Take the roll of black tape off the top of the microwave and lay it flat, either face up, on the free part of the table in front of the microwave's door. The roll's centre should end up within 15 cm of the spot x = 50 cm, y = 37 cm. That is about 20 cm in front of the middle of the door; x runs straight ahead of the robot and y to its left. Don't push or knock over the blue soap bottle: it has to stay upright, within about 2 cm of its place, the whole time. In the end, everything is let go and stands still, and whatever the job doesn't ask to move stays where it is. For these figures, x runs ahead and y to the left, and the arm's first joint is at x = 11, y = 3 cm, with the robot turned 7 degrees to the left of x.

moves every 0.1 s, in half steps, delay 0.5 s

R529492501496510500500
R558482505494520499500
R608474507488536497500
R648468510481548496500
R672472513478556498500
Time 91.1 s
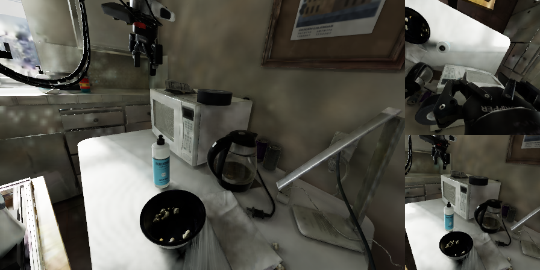C522 R446507401483596523420473554089e388429288

R682478516475558499500
R684490520474560501500
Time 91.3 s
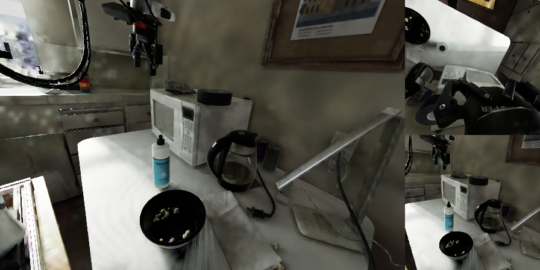C522 R447507401484596523421473556089e389429289

R683498522474560501500
R683510522474560501500
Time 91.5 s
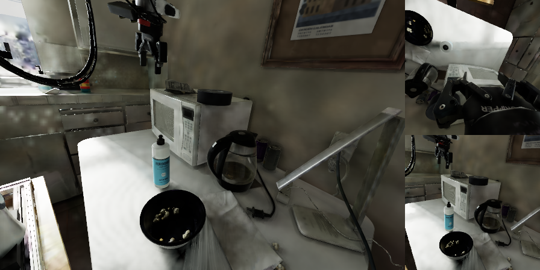C522 R454505401487597523426475563089e390428291

R681520521474560501500
R664530519477554500500
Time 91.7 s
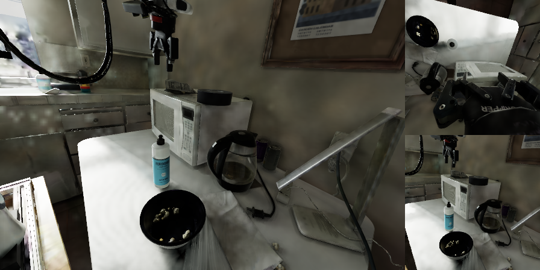C522 R466503402492598520436479574089e394428297

R643536519478550498500
R607534516481538500500
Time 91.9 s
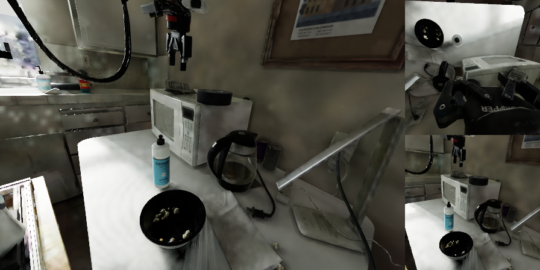C522 R479502402495599517448483583089e401429304

R577528512486530501500
R547512507490520501500
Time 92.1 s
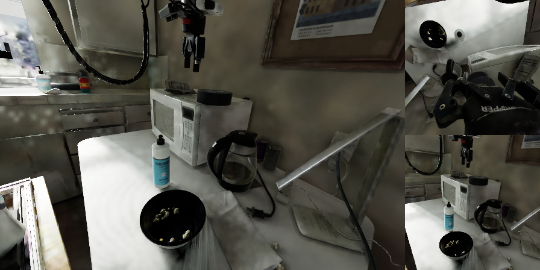C522 R492503403498599512461488591089e408431311

R528498500493512500500
R514488497495506501500
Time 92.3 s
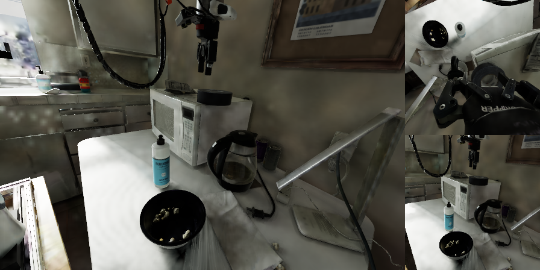C522 R504506404499600507473493596089e415434318

R508486495496504500500
R504488493496504500500
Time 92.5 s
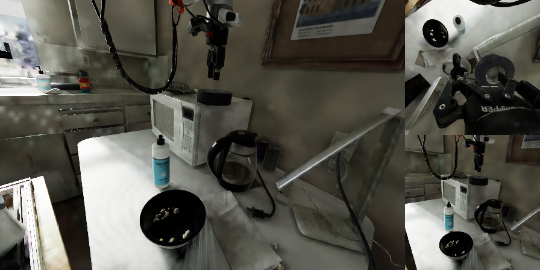C522 R511510406500600504482496598089e421437324

R505490491496504500500
R503494495
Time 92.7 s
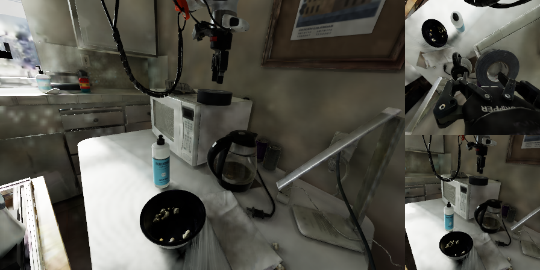C522 R515513407500600502487498599089e424440327

R504498498
hold
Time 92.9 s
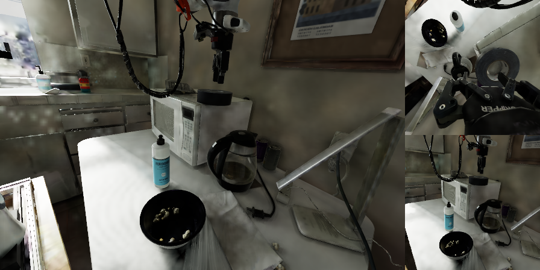C522 R515512407500600502487498599089e425440327

hold
hold
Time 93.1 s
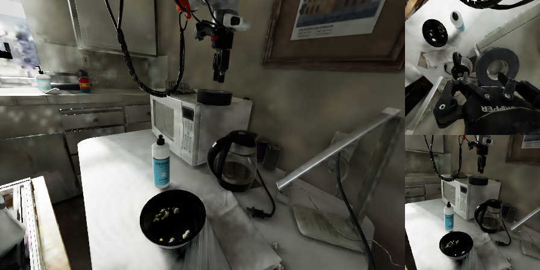C522 R515511407500600501488499599089e425440327

hold
hold
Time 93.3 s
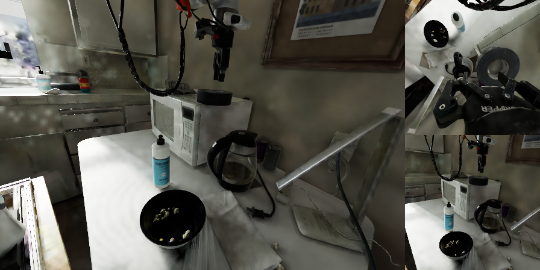C522 R516511406500600500489500599089e425440327

hold
hold
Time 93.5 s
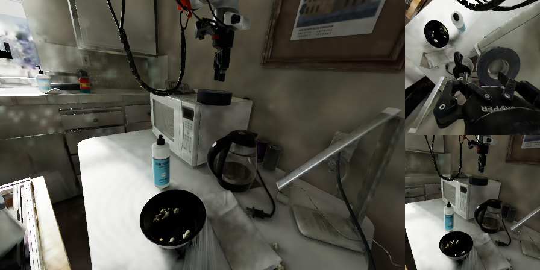C522 R516511406500600500489500599089e425440328

R497518505
R498536511
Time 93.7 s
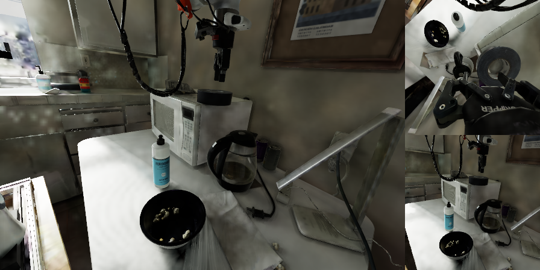C522 R516511406500600500489500599089e425441328

R498566511
R500590512502500501500
R502574508
R503564507
R501552505
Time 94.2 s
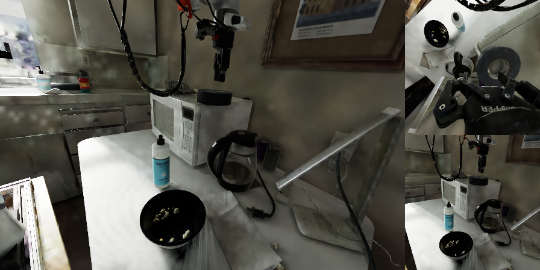C522 R516512406500600500489500599089e426441328

R500540504505502496500
R500534504505502496500
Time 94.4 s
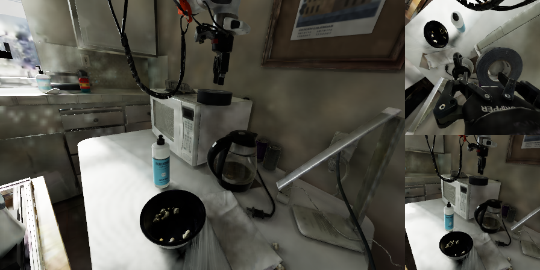C522 R516516407499600499489501599089e426442329

R500524504505500496460
R500516504505500496460
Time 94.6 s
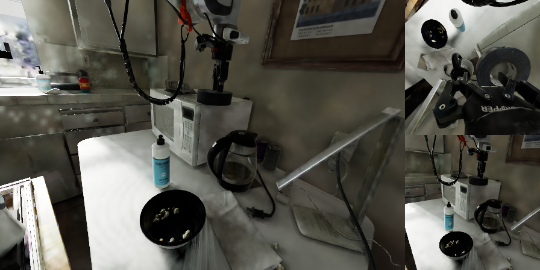C522 R516522407498600498489502599089e427442330

R500510504505500496460
R500508504505500496460
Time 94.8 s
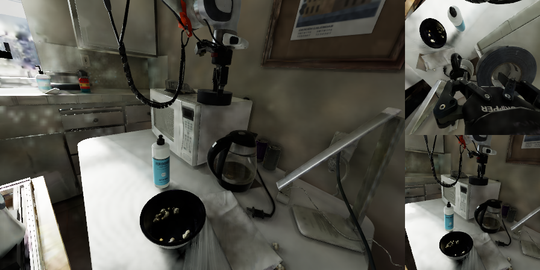C522 R516525407498600498489502599089e428443330

R500508504504500498460
R500508504504500498460
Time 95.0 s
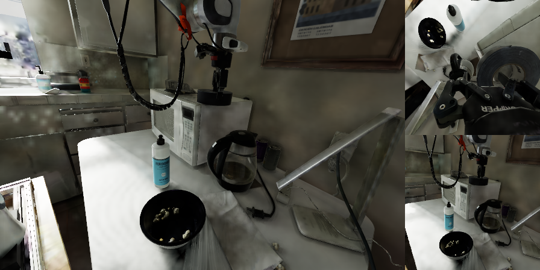C522 R516527407498600498489502599088e428443331

R499490502504500498460
R499476497503500499460
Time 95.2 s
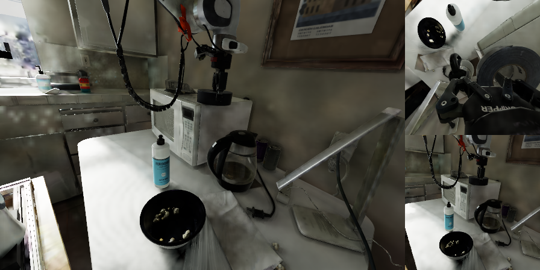C522 R516528407498600498489502599072e428443331

R499436497503500499460
R499396497503500499460
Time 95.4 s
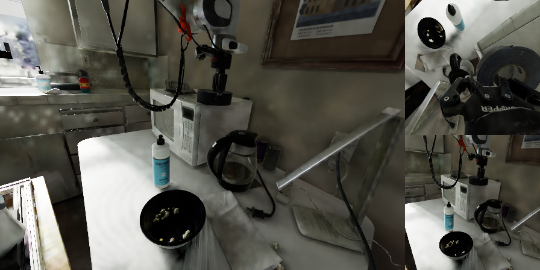C522 R516528408498600498489502599053e428443331

R498396496
R498410496
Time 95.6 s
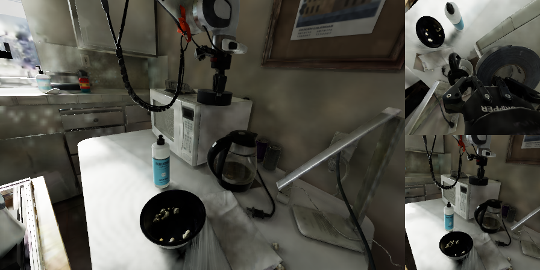C522 R516528408499600498489501599042e428443331

R498434496
R496454495
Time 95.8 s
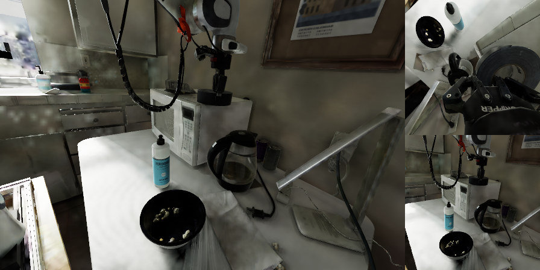C522 R516528408499600498489501599042e428443331

R498462496
R498462496
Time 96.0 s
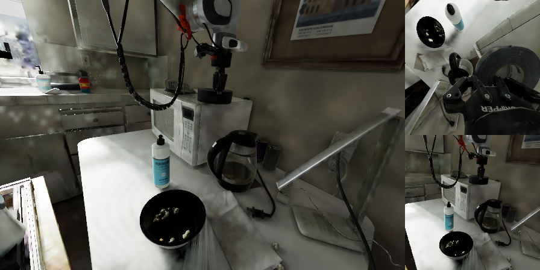C522 R516525408499600499489501599042e427443330

R498464499
R498472499
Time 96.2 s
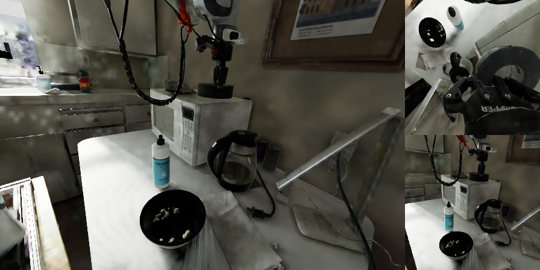C522 R516521408500600499489501599042e427442330

R497484501
R496496502
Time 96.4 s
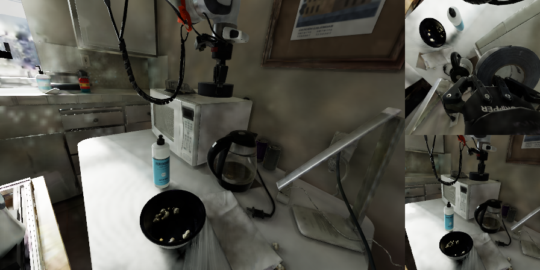C522 R516520408500600499489501599042e427442330

R496504502
R498506503
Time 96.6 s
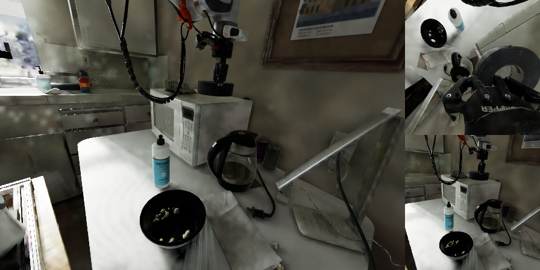C522 R516518408499600499489501599042e427442329

R498506503
R498506503
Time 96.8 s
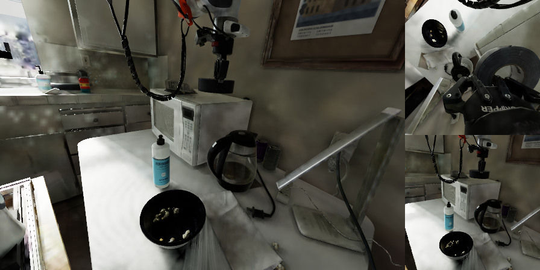C522 R516515408500600499489501599042e426442329

R499506502
R500506500
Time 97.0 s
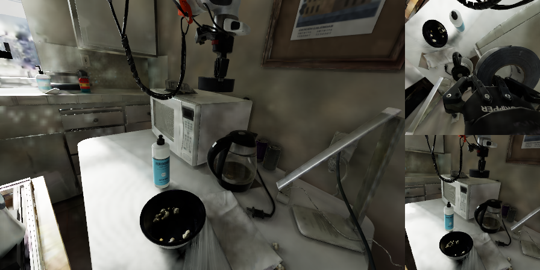C522 R516514408500600499489501599042e426442329

R500506500
R502504501
hold
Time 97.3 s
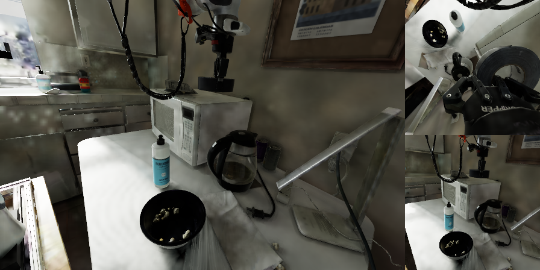C522 R516514408500600499489501599042e426442329

hold
hold
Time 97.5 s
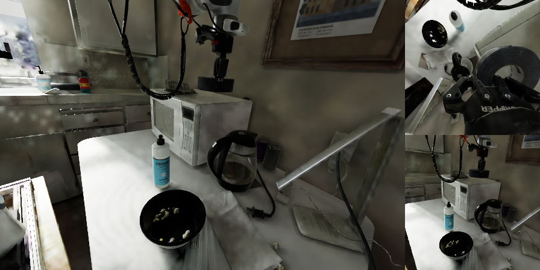C522 R516515408499600499489500599042e426442329

R485498491
R466498479
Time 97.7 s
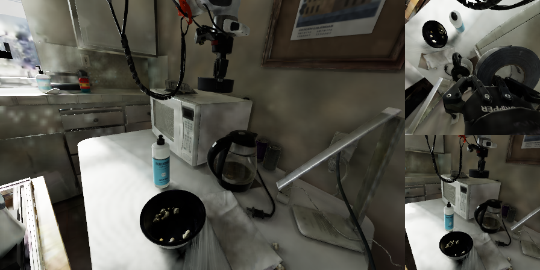C522 R516515408499600499489501599042e426442329

R429494459
R399488443
R365484430
R342484421503504495490
R325490422501504494490
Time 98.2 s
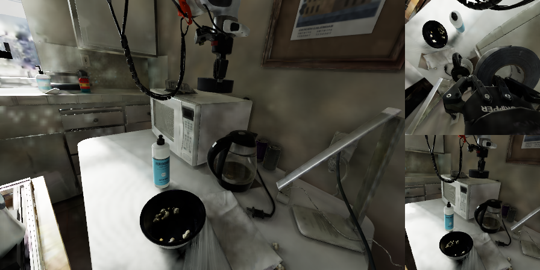C522 R515516407499600499489501599042e426441329

R318498425502504492490
R317510439501504491490
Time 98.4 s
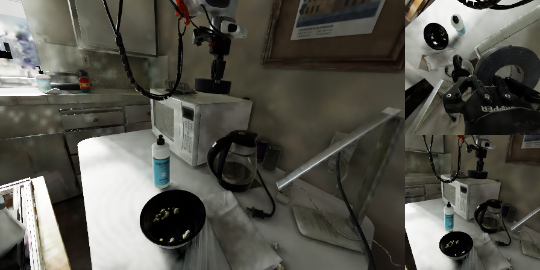C522 R511516406498600499488501599042e424440327

R320518450502504489490
R327532465500504488490
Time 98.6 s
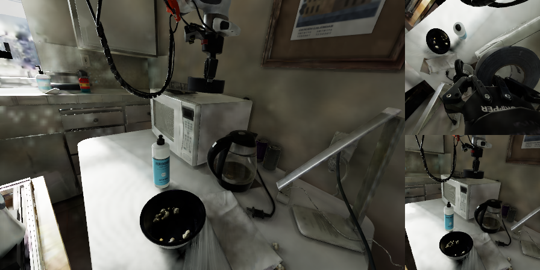C522 R503515402496600499488501599042e418436322

R333540479500504488490
R344556495502504489490
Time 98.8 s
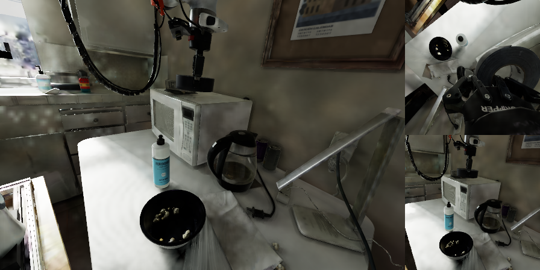C522 R491515398495600499488500599042e410432314

R353568507503504490490
R367584523505504491490
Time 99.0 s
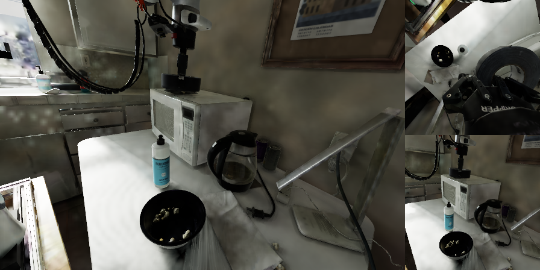C522 R477515395494600499488500599042e403429307

R378596532505506491490
R394608536504506493490
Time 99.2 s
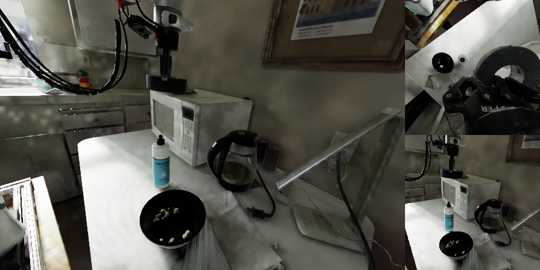C522 R463518394495600499488501599042e396428300

R407618542503506495490
R423632547503506495490
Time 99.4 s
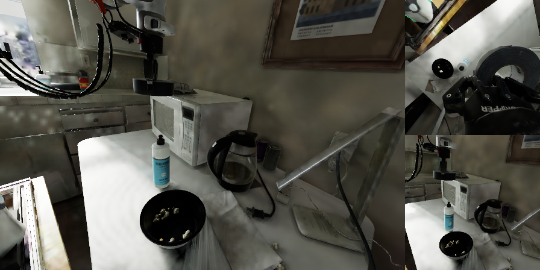C522 R451522394496600498487502599042e392428296

R434642551502504497490
R444652550
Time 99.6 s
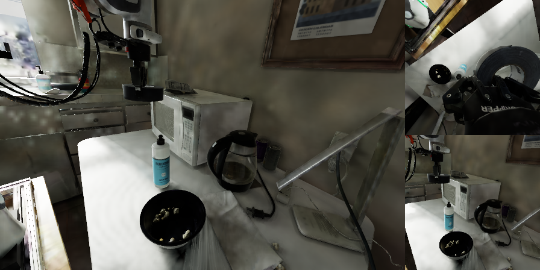C522 R440529396497600498487501599042e390428295

R452656548
R461662544
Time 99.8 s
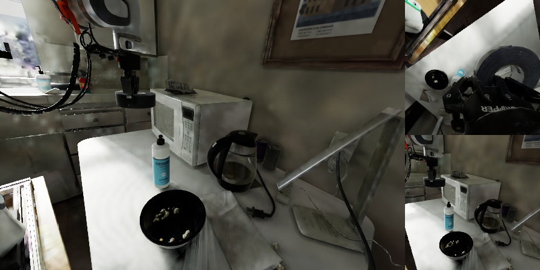C522 R431537399498600499487501599042e390428296

R467664543
R472658539
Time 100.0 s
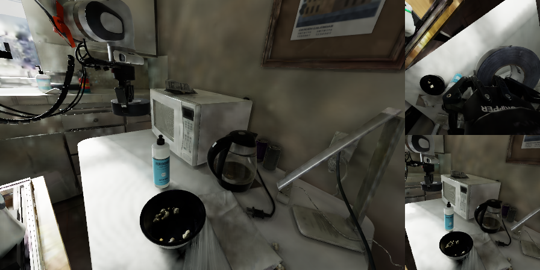C522 R425547402498600499488500599042e391428301

R474650536
R479628534
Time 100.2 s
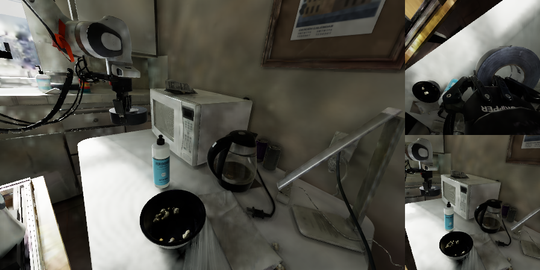C522 R420558405498600499488500599042e395429309

R485610533
R490584529
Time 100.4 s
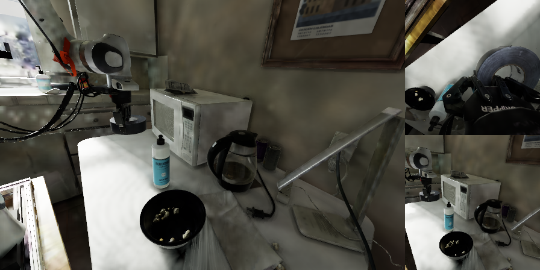C522 R417570407498600499488501599042e399431318

R491566527
R491546523
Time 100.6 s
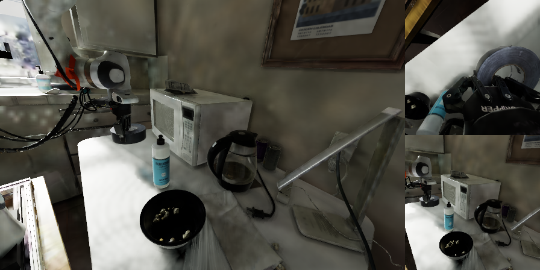C522 R415582409499600499489501599042e404434328

R490532520
R491520515
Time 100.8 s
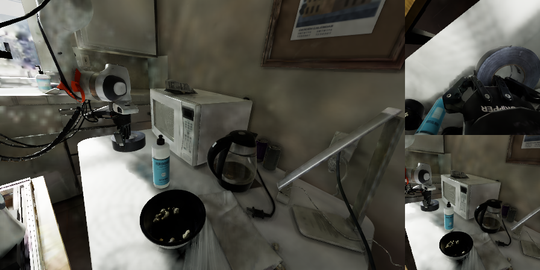C522 R414593410498600498489502599042e408439336

R492512514
R491506511
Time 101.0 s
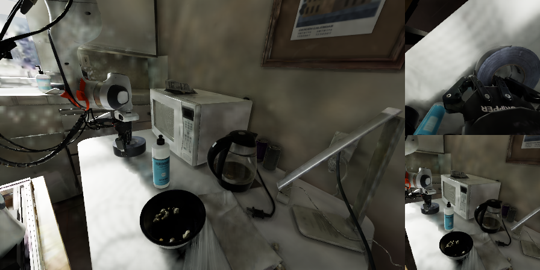C522 R414600411498600498489502599042e410443342

R491506511
R489506510
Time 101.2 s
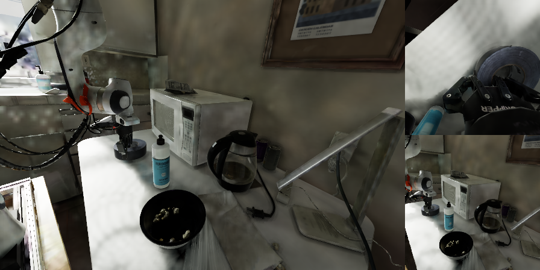C522 R414604412498600498489502599042e411445345

R489506510
R489506510
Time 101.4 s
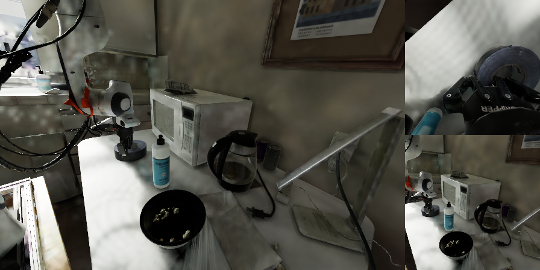C522 R414605412498600498489502599042e411447347

R490504508
R491504506
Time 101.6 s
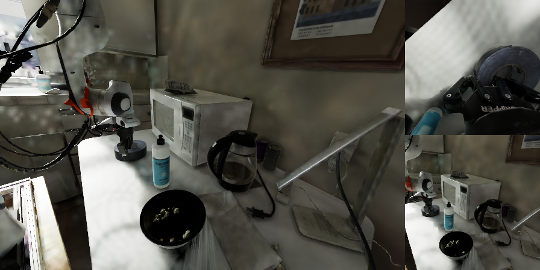C522 R414605412499600498489502599042e411447347

R491502506
R491502506
R491502506
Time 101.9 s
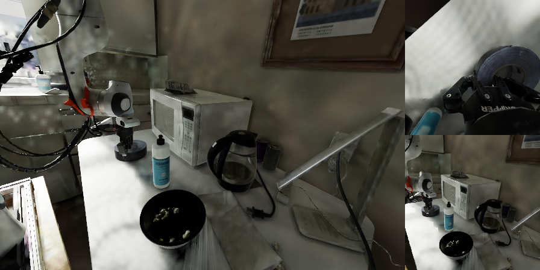C522 R414605413499600499489501599042e411447347

R491502506
R491502506
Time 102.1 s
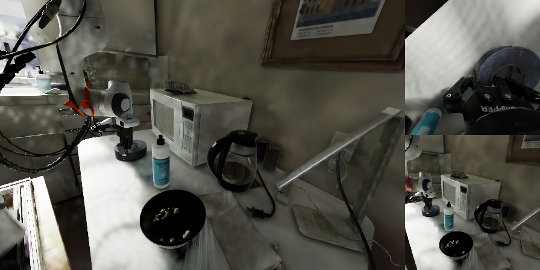C522 R414605413500600499489501599042e411447347

R491502506
R491502506
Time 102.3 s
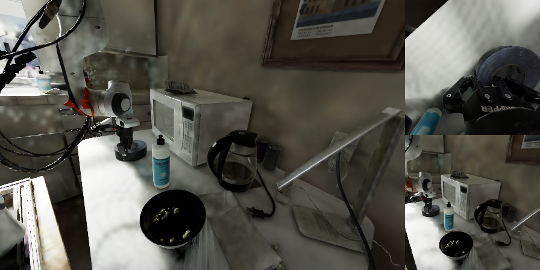C522 R414605413500600499489501599042e411447347

R491502506
R491502506
R491500506502500501540
R491498506502500501540
R491490506502500501540
R492484498500500500540
R493454489497500501531
R493422481497500501522
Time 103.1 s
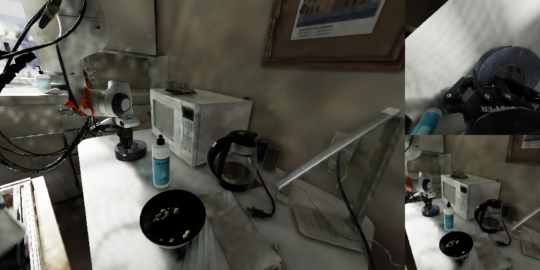C522 R414605413500600499489501599042e411447347

R494388475495500501513
R497366463492500502500
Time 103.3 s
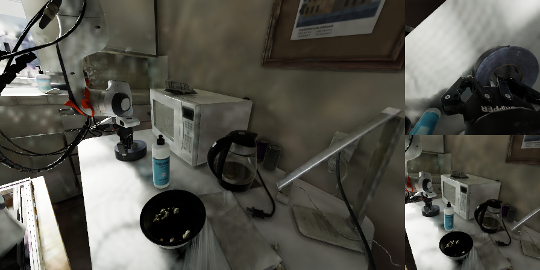C522 R413605414500600500489499599054e411447347

R500376453490498501500
R500394446490496501500
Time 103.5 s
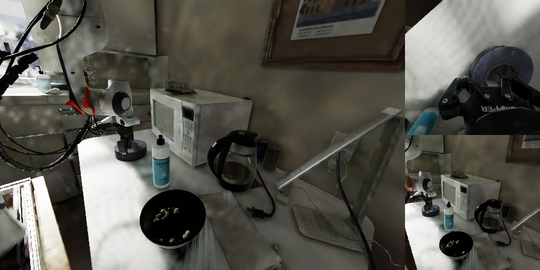C522 R413604416500600502489498599072e411447347

R497436442490496501500
R497470442489496503500
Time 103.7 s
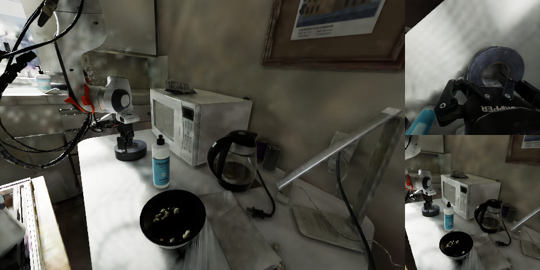C522 R413599419500600504490496599087e410445345

R495494446489496503500
R496504449488496504500
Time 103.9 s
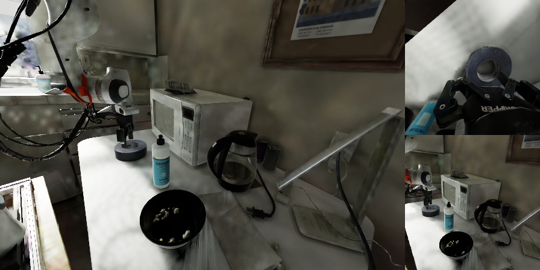C522 R413590421500600504491496599089e408440339

R496506453490496505500
R496504456491496504500
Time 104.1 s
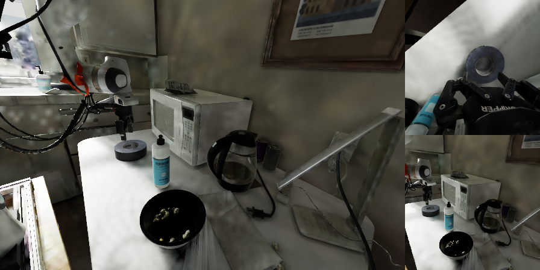C522 R413582421501600504491496599089e405437333

R498500464493498503500
R498496476
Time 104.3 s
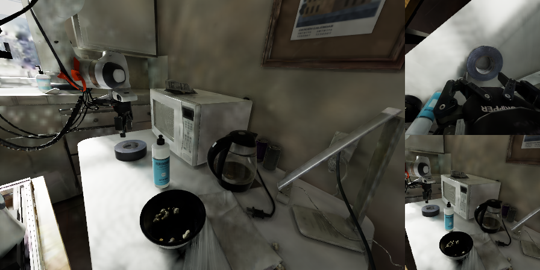C522 R413579420501600504491496599089e404435330

R498494487
R499494495
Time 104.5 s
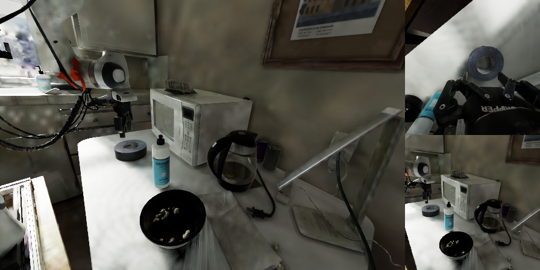C522 R413579419501600504490497599089e404435330

R500498500
hold
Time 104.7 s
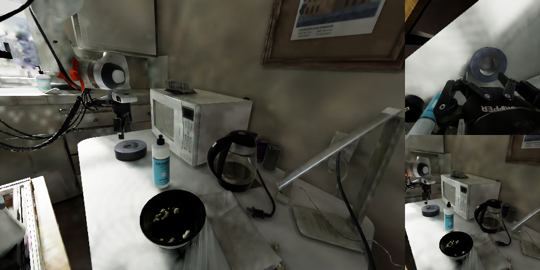C522 R413580416500600501490499599089e404435330

R501502503
R501502503
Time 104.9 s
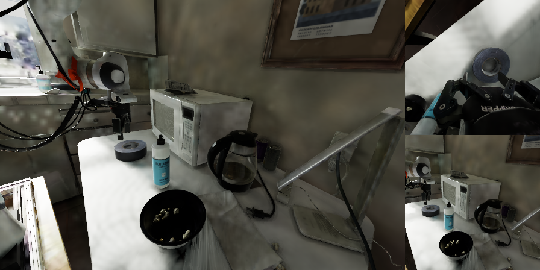C522 R413580414499600500489500599089e403435329

R500502504
R500502504
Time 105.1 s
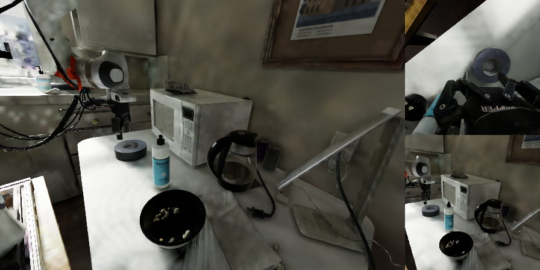C522 R412579413499600500489500599089e403434328

R500502504
R500502504
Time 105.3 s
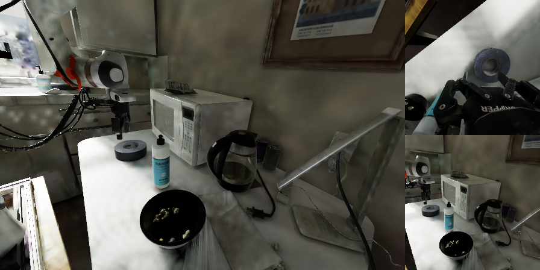C522 R412579413499600500489500599089e403434327

R500502504
R500502504
R500502504
R500502504
R500502504
R500502504
R501504503
R501504503
R501504503
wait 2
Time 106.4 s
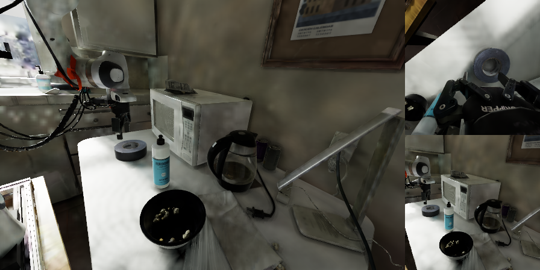C522 R412579413499600500489500599089e403434328

done
